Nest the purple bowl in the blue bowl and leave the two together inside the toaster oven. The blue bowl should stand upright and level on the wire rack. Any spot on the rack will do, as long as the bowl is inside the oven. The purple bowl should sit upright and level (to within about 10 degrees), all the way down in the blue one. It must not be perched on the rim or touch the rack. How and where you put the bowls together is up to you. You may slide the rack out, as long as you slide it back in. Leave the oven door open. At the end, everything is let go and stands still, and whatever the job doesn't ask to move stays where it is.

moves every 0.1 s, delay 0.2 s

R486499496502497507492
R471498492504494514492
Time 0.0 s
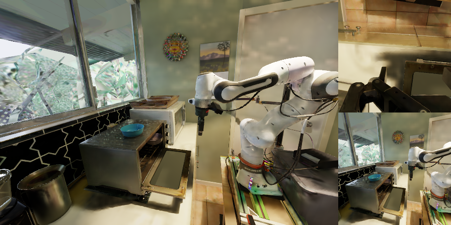C513 R550575426499599515478514404089e669503393

R460499487506491520486
R458500483507490522493
R458500482507489523486
R459499483507490524492
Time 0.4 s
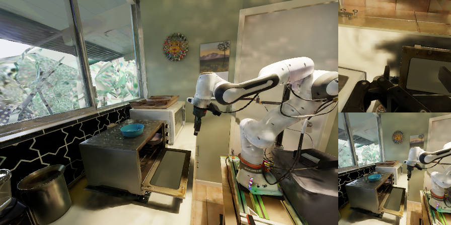C513 R539573424482597519483516403073e670503394

R460498483506490525486
R460498484506490525492
R460498484507490524486
R460499484507490524492
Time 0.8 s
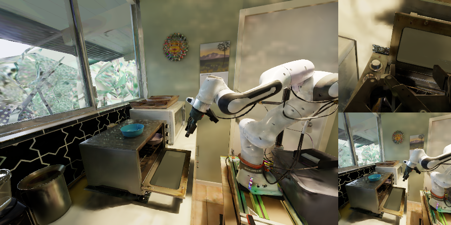C513 R526573419460589521489518402060e671504394

R472501489505494516494
R474502491505494514492
R474500494505495514492
R472499496506495514494
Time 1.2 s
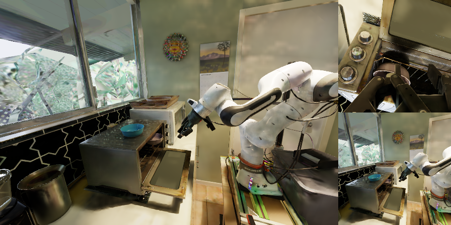C513 R515572414439576520494521402048e668503394

R480502499504497510500
R483502500504498508493
R485501499503498507493
R485500499503498507494
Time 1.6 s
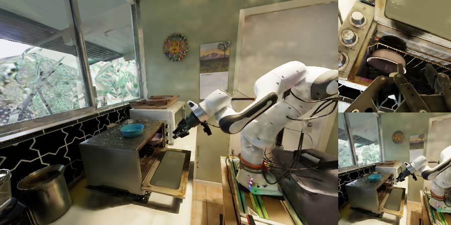C513 R507571412428566519497524403039e662499391

R487501499503498506500
R489501500503498506500
R489501500503498505500
R490501500503499505500
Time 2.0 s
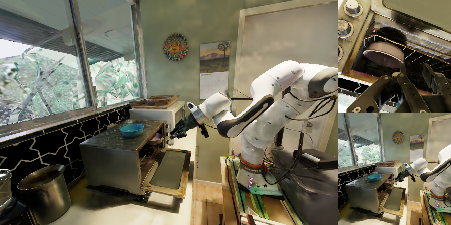C513 R504571411423562518498525403033e657497389

R490501500502499505500
R493501501502499504500
R496501502
R498501502
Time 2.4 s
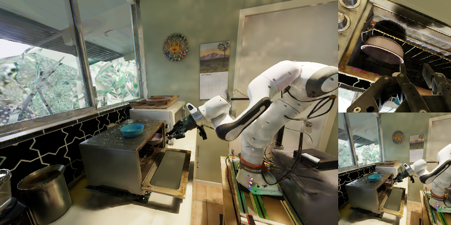C513 R501571410420557517498527404033e652495387

hold
hold
R500500502
hold
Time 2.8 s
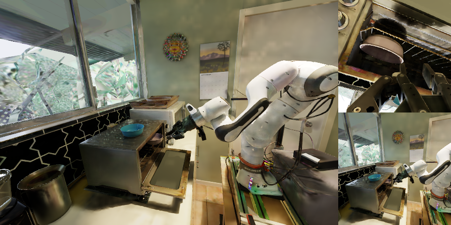C513 R500571410419556517499527404033e650495386

hold
hold
hold
hold
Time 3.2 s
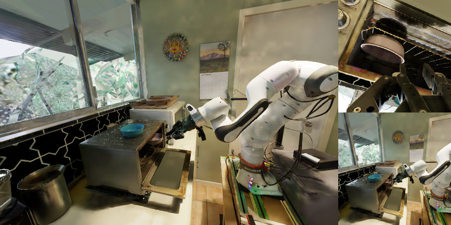C513 R500571410419556518498528404033e649495385

R486502503500501502500
R472505505500501504500
R468506506500502504500
R458509507499502504500
R453507506498502505500
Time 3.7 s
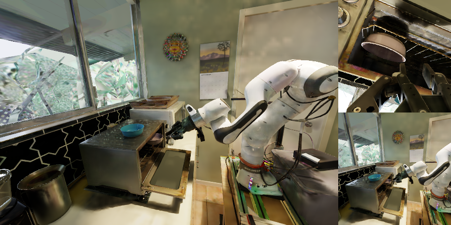C513 R498572411417553519497529404033e645495382

R458505504498501505500
R461506504497501503500
R466506504497500502500
R470505504
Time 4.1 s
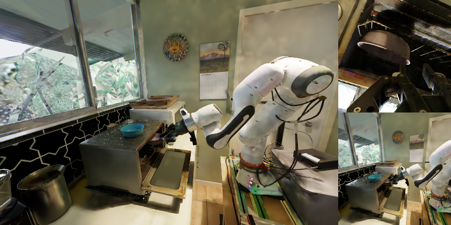C513 R488575413416550521494530405033e628493377

R476502503
R479501503
R481500503
R483500503
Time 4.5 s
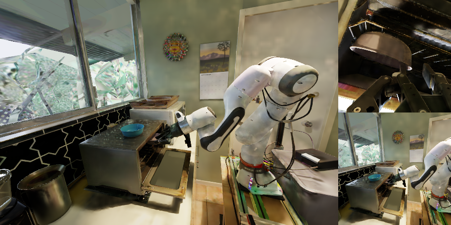C513 R482579414416550520494528404033e618493379

R483499503
R484499503
R484498503
R485497503
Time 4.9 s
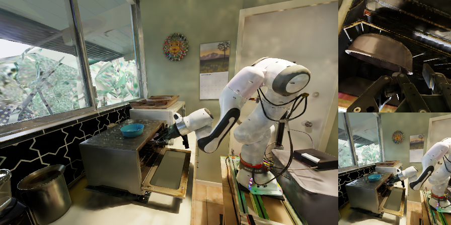C513 R479581415416550519494527404033e613493380

R488495502
R490494502
R492493501
R493492501
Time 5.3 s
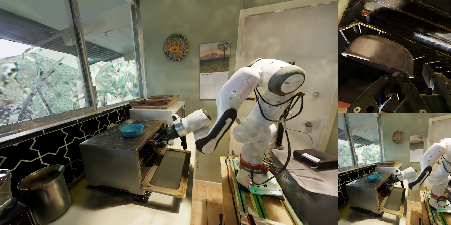C513 R476582415416550519494527404033e609493381

R493492501
R493492501
R494494500
R496496499
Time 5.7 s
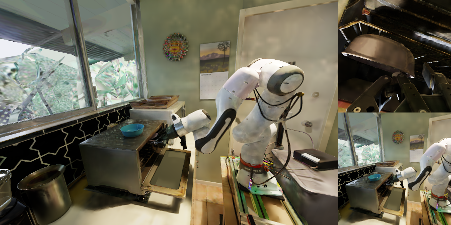C513 R476582415415550520494527404033e609493381

R498499500
hold
hold
hold
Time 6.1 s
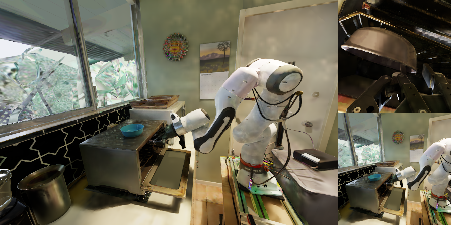C513 R474580415415549519494527404033e608493382

hold
hold
R501500500501501500467
R501500500501501500467
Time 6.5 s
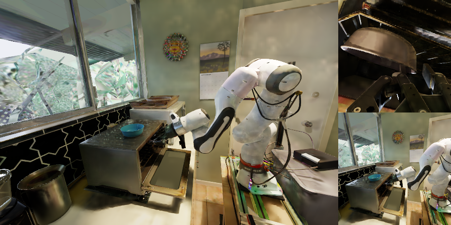C513 R474580415415549519494527404033e608492383

R501500500501500500470
R501500501501500499481
R501500502501500500491
R501500502501501500495
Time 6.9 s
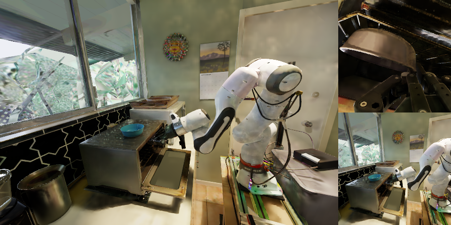C513 R474580415415549519494527404008e608492382

R501500502501501500495
R501500502501501500495
hold
hold
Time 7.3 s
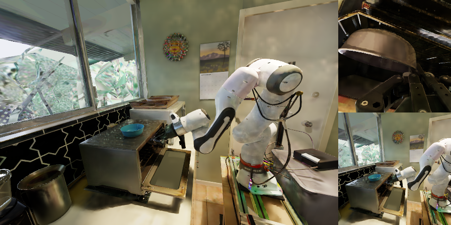C513 R474580415415549520494528404005e608493382

hold
hold
R508497497
R515493495
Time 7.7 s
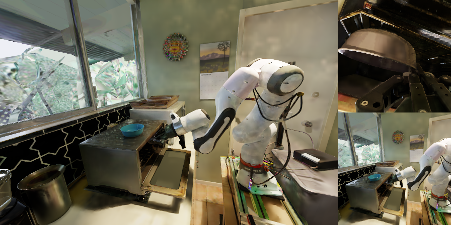C513 R475580415415549520494529404005e609493381

R529492491
R540492487
R537495487
R541496487
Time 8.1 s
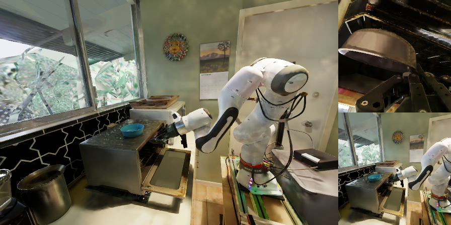C513 R478579415415549521493529404005e613493380

R545497487
R542498489
R544494486
R546490484
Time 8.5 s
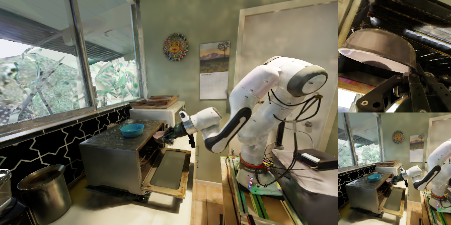C513 R488577412415548521493528404005e626494377

R537490486
R525474483
R514459481
R505444477
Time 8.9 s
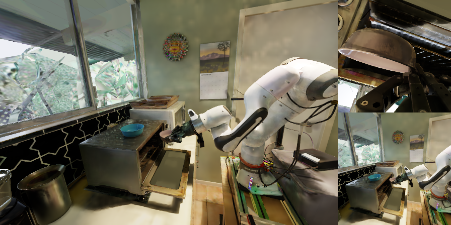C513 R499573408415548521492528404005e645498376

R499433473
R496428471
R494428472500498498496
R485437474501497497496
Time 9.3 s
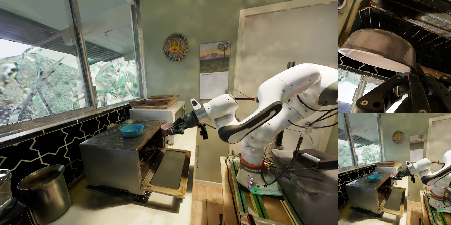C513 R500558403415547522491527404005e659503378

R477446476501497497496
R464468480502497496496
R454485485502498496496
R447498490502498495496
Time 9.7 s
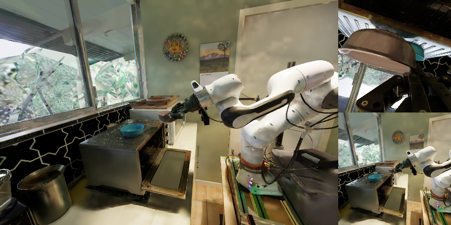C513 R497537394414546521491526404005e665505379

R442506491501499495496
R439508490500499496496
R440507489499498498496
R450505491
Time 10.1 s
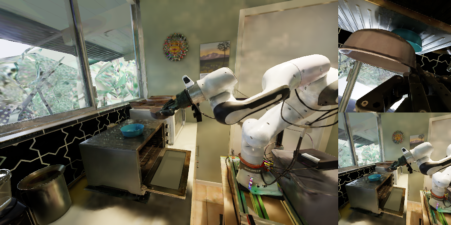C513 R487534390415547522492529405005e655501377

R455503493
R461502494
R464501494
R468501494
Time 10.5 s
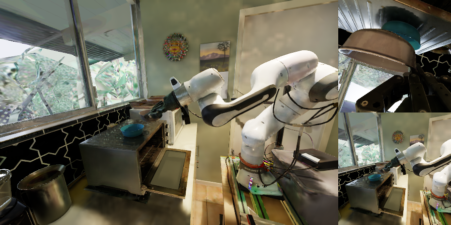C513 R475535387415548522492529404005e642497374

R472500496
R476500497
R478499498
R480499499
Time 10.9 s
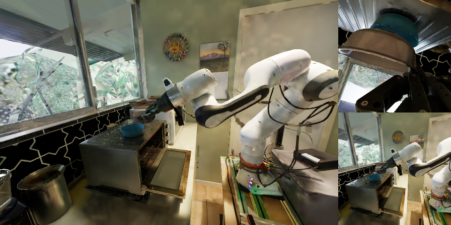C513 R468536385415549521492528404005e635496373

R480499499
R481499499
R483498500
R486498501
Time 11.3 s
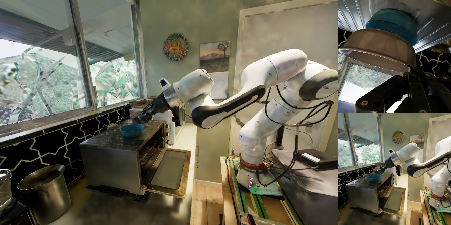C513 R465536384416549521492528404005e632496373

R489497501
R490497502
R491497502
R491498502
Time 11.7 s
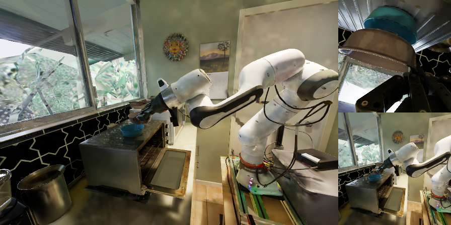C513 R463536384416549521492528404005e630496373

R492499502
R494499501
R497500500
hold
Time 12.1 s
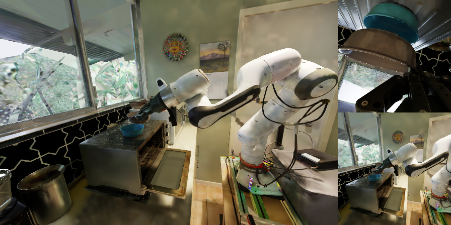C513 R462536384415549520493528404005e628495374

hold
R502499500
R502499500
R502499500
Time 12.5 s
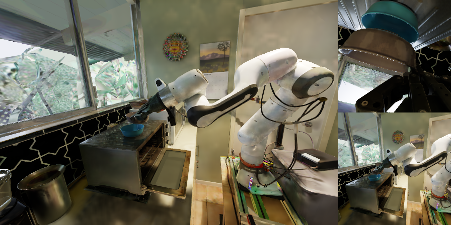C513 R460536384415549519494527404005e627494375

R503500500
R503500500
R503500500
R502500500
R502501501
R502502501
R502502501
R502502501
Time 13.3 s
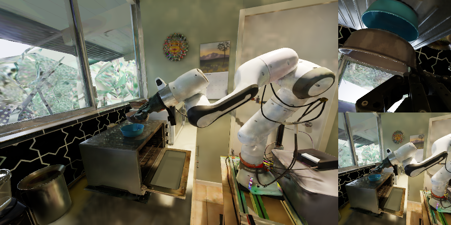C513 R461535384415548519494528404005e627495375

R490508503
R479513504
R473520505
R470521504
R474521502
R480521500
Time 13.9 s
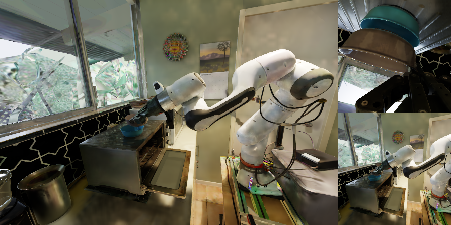C513 R457541385416549521493529405005e623495373

R486515498
R489510497
R492504497499499501521
R493500497499499501521
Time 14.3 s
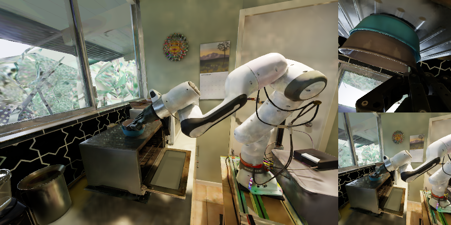C513 R454548386416550521493529405005e617496371

R494497498499499501520
R494496499499499502510
R494496499
R494496499
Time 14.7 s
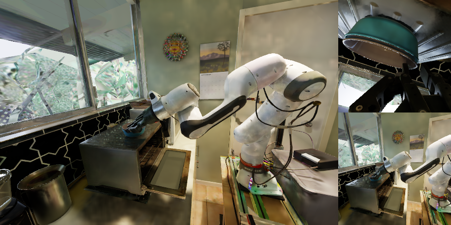C513 R454549386416550521493529405026e616497371

R494497499
R495497499
R496497498
R498498498
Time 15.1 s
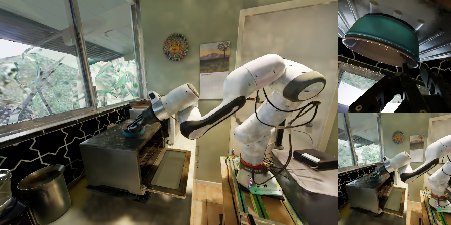C513 R453549386415549521493529404026e616497371

R499499498
R497509500499499494500
R496518502499498488500
R496518503499499488500
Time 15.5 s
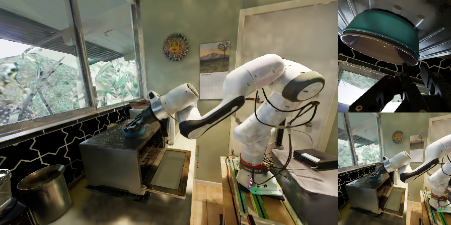C513 R452548385415548520493528404026e615496372

R497514502499498491500
R498509501500498494492
R500507500501499496492
R501505500502499496494
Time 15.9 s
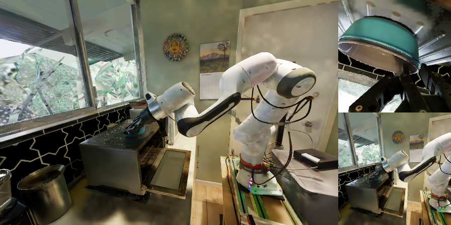C513 R451552386418555519496527404025e613494376

R502504500502500497500
R502504501502500497500
R502504501502500497500
R502503501502500497500
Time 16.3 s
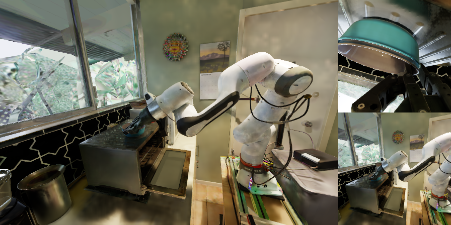C513 R451552386419556518497526404018e612494378

R501502501
hold
hold
R501500499499500500482
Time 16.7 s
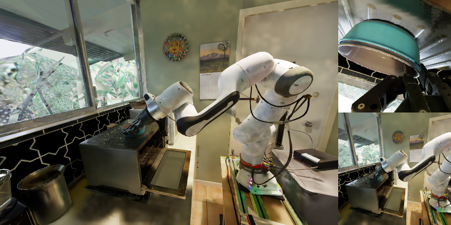C513 R451553386420557519497528404018e612494378

R501500499499500500482
R501500499499500500486
R501500499499500500493
R501500499499500500493
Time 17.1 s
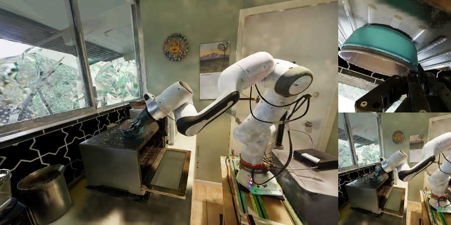C513 R451553386421558519498528404008e612494378

R501500499500500500493
hold
hold
hold
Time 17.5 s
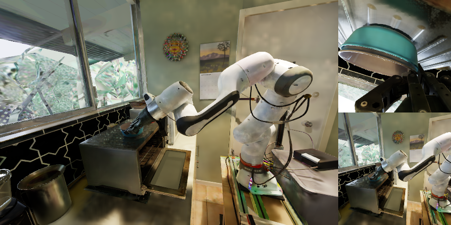C513 R451553386421558519498528404008e612494378

hold
R505492500
R510485499
R524485497
R537488495
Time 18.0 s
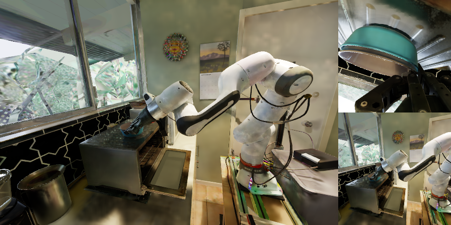C513 R451552386421558519498528404008e613494378

R542494496
R548497497
R551497499502502502493
R554496501502502502493
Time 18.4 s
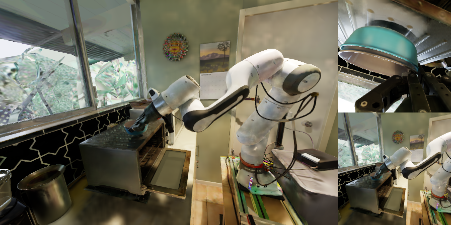C513 R459549382421559516500526403008e621492379

R556495502503502502493
R558494502503502502493
R558494502503503502493
R558498502502503502493
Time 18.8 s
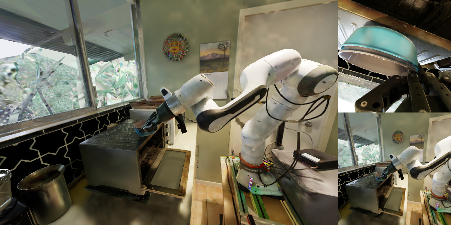C513 R472549379421559516500526403008e635494379

R558501503502503503493
R548502505502502503493
R537516509502502503493
R527529511502503502493
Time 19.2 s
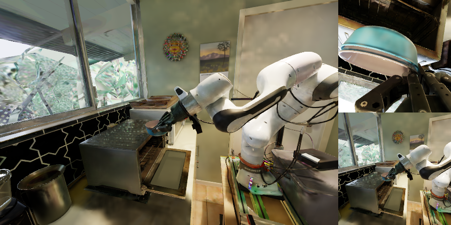C513 R487549377421559516500526403008e650498379

R517528511501503502493
R510534509501502503493
R505537507500502504493
R502535507500502504493
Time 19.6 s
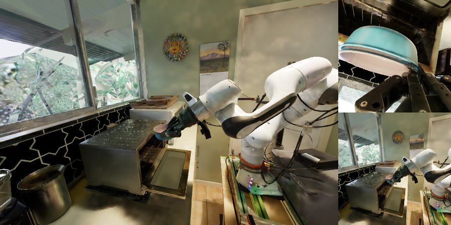C513 R495556378422560517500528404008e657501378

R499539509500502503493
R497542509500502503493
R496534508499501503493
R486527509499501503493
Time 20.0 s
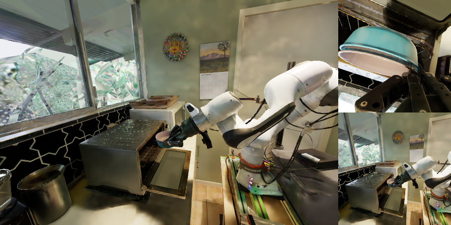C513 R496567379422559518500529404008e655502375

R476519510499501503493
R464511511499501503493
R455505511498501502493
R462501506
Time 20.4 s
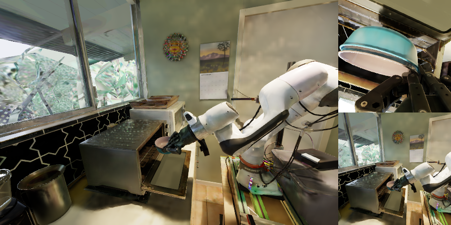C513 R494576381421559519499530404008e647501370

R463498504
R466498502
R467498502500498502493
R473499502500498502493
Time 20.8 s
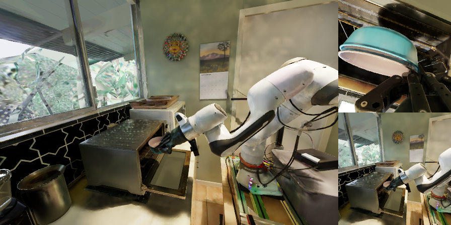C513 R484577385422559520496528404008e636499368

R476500502501497502493
R479501501501497502493
R481502500501497502493
R483502500
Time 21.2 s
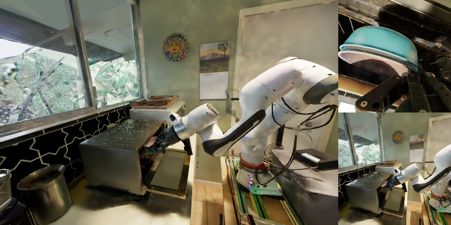C513 R478577386421559520496527404008e628498368

R485503500
R486504500
R487505500
R488504499
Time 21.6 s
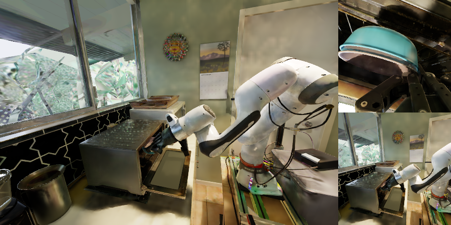C513 R474578387421558520496528404008e624498367

R490502499
R492500498
R493500498
R494500498
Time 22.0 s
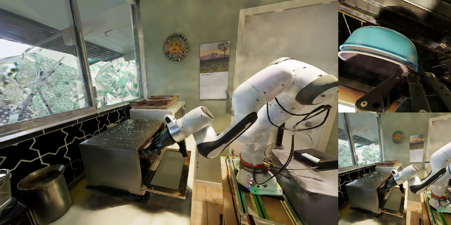C513 R473579387421558520496528404008e621499367

R495500499
R497500499
hold
hold
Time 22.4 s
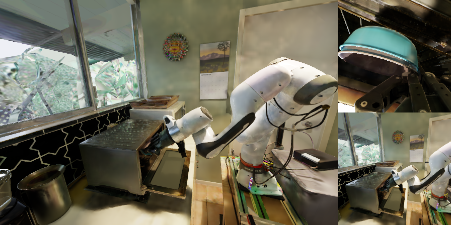C513 R471579387420557519498529404008e620499367

hold
hold
hold
hold
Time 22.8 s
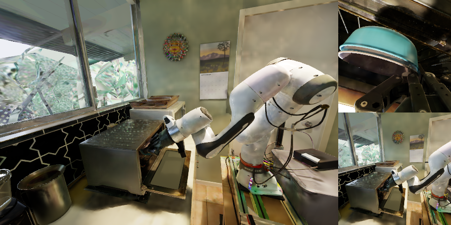C513 R471579386420557518498528404008e619499367

R501500501500501500519
R501500501500501500519
R501500501500501499518
R501500501500500499509
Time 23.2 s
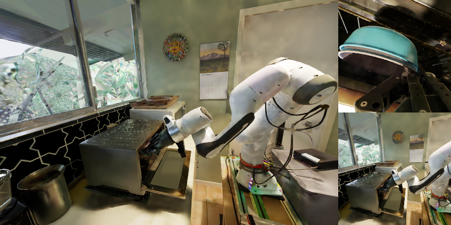C513 R471579386420557518498528404013e619499367

hold
hold
hold
hold
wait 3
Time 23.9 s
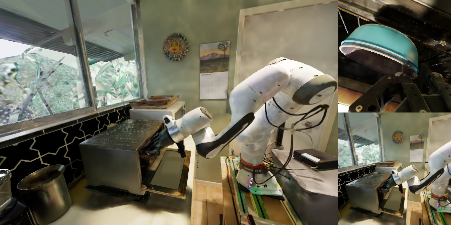C513 R471579387420557518498528404027e619499367

R513491495
R525482492
R537479493
R545482496
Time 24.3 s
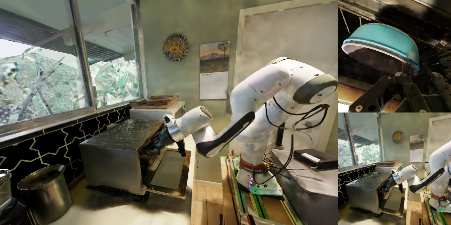C513 R472578386420558519497527404027e622498368

R548496509
R548507519503501501500
R540512523503502502500
R533518527503502502500
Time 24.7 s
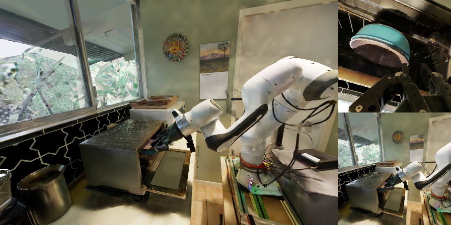C513 R484574384421560516500526403027e635496373

R527521528502501503500
R512518526501501504500
R499514523501500504500
R484507520501500504500
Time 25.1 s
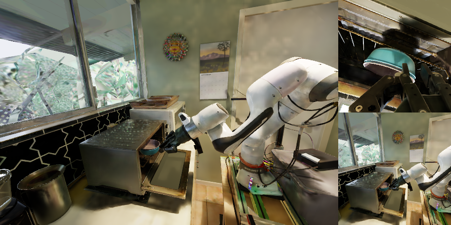C513 R492580391422560518499527404027e638497373

R474504516
R470501512
R469499508
R471498505
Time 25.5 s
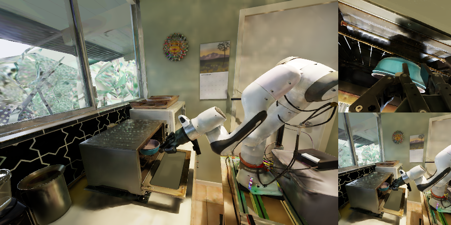C513 R489583395421559519497528404027e633497372

R479498503
R482498502
R485498502
R485498502
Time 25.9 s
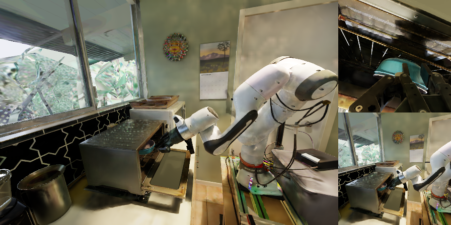C513 R482583397421559519497527404027e625496372

R485498503
R485499503
R485499503
R488499502
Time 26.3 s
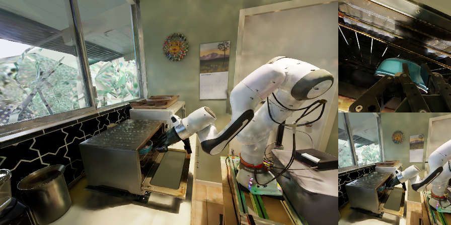C513 R479583398421559519497527404027e622496372

R491498501
R493498500
R495498500
R495499500
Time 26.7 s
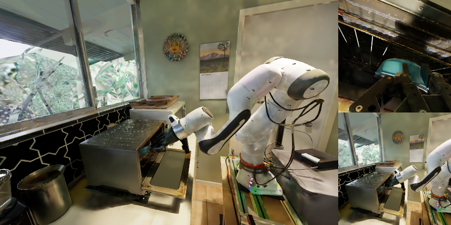C513 R477583398421559519497527404027e620496373

R496499501
R496499501
R498499501
hold
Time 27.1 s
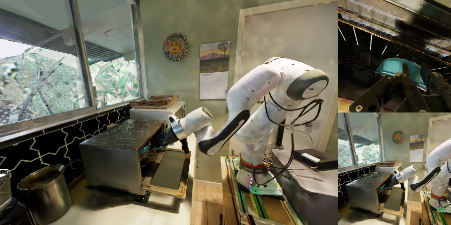C513 R476583398420558519498528404027e619496372

hold
hold
hold
R513492497500501499521
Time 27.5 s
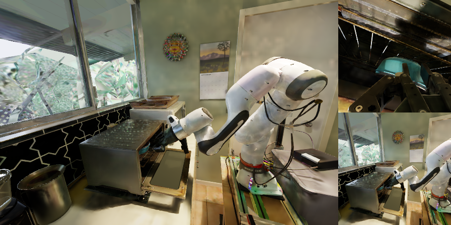C513 R476582398420557518498528404027e618496372

R525485493500501499521
R535481491500501499539
R541482492501501499529
R540485495501502499520
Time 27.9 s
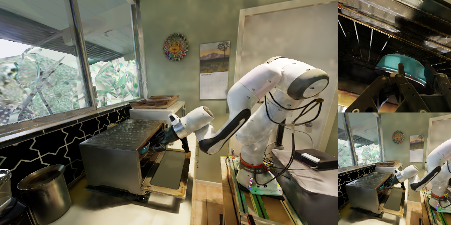C513 R477580397420557517499527404044e622495373

R532489500502502499510
R529491503501503500521
R526492504501503499521
R525494504500503499518
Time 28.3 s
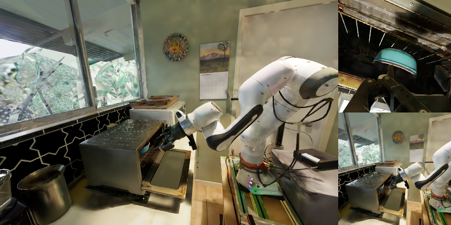C513 R485575394419557516500527404070e633495376

R523494503500503499508
R522495503500503499500
R521496503500503499500
R521496503500503499500
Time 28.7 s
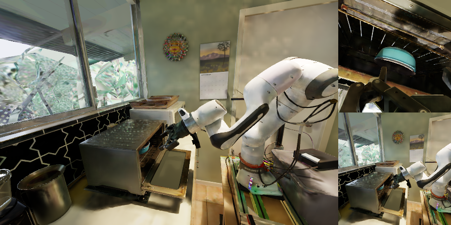C513 R489573393419557516500528404089e640496376

R521496503500503499500
R518497503500503499500
R516498504499503499500
R513500505499503499500
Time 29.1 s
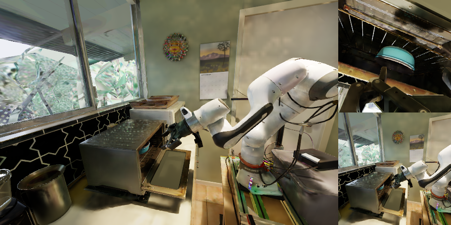C513 R491571393419557517500529404089e643497377

R512501505499503499500
R512502505499503499500
R511502505499503499500
R510501504
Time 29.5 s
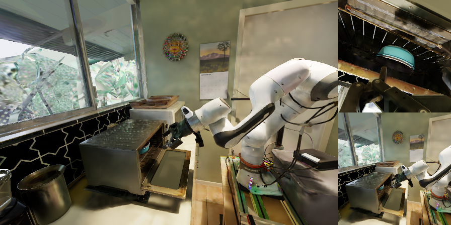C513 R492571393419557517500529404089e646497377

R507500502
R504499501
hold
hold
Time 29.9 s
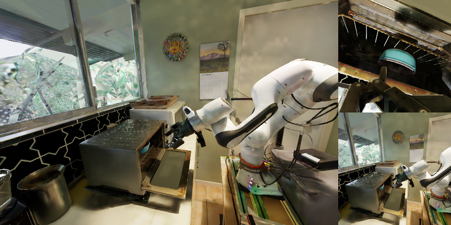C513 R495571394420557519498528404089e648498377

hold
hold
hold
hold
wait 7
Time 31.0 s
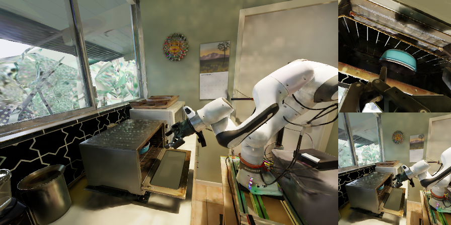C513 R495571394420557519498528404089e649498377

R498499500
R498498500
R499498500
hold
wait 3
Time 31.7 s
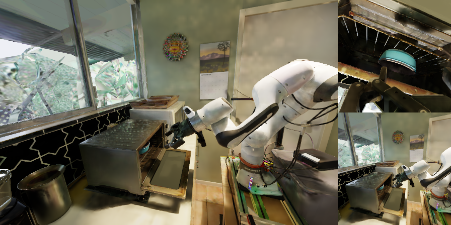C513 R495571394420557519498528404089e649498377

hold
hold
hold
hold
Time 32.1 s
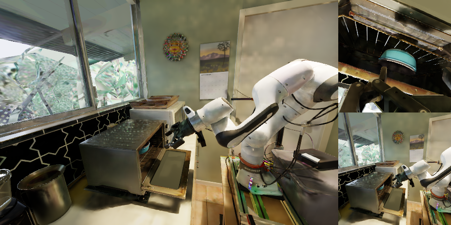C513 R495571394420557519498528404089e649498377

hold
hold
hold
hold
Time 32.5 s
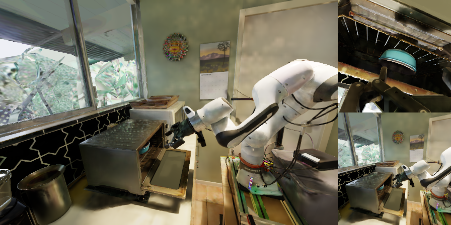C513 R495571394420557519498528404089e649498377

hold
hold
hold
hold
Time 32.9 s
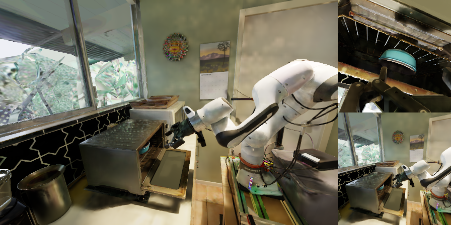C513 R495571394420557519498528404089e649498377

done
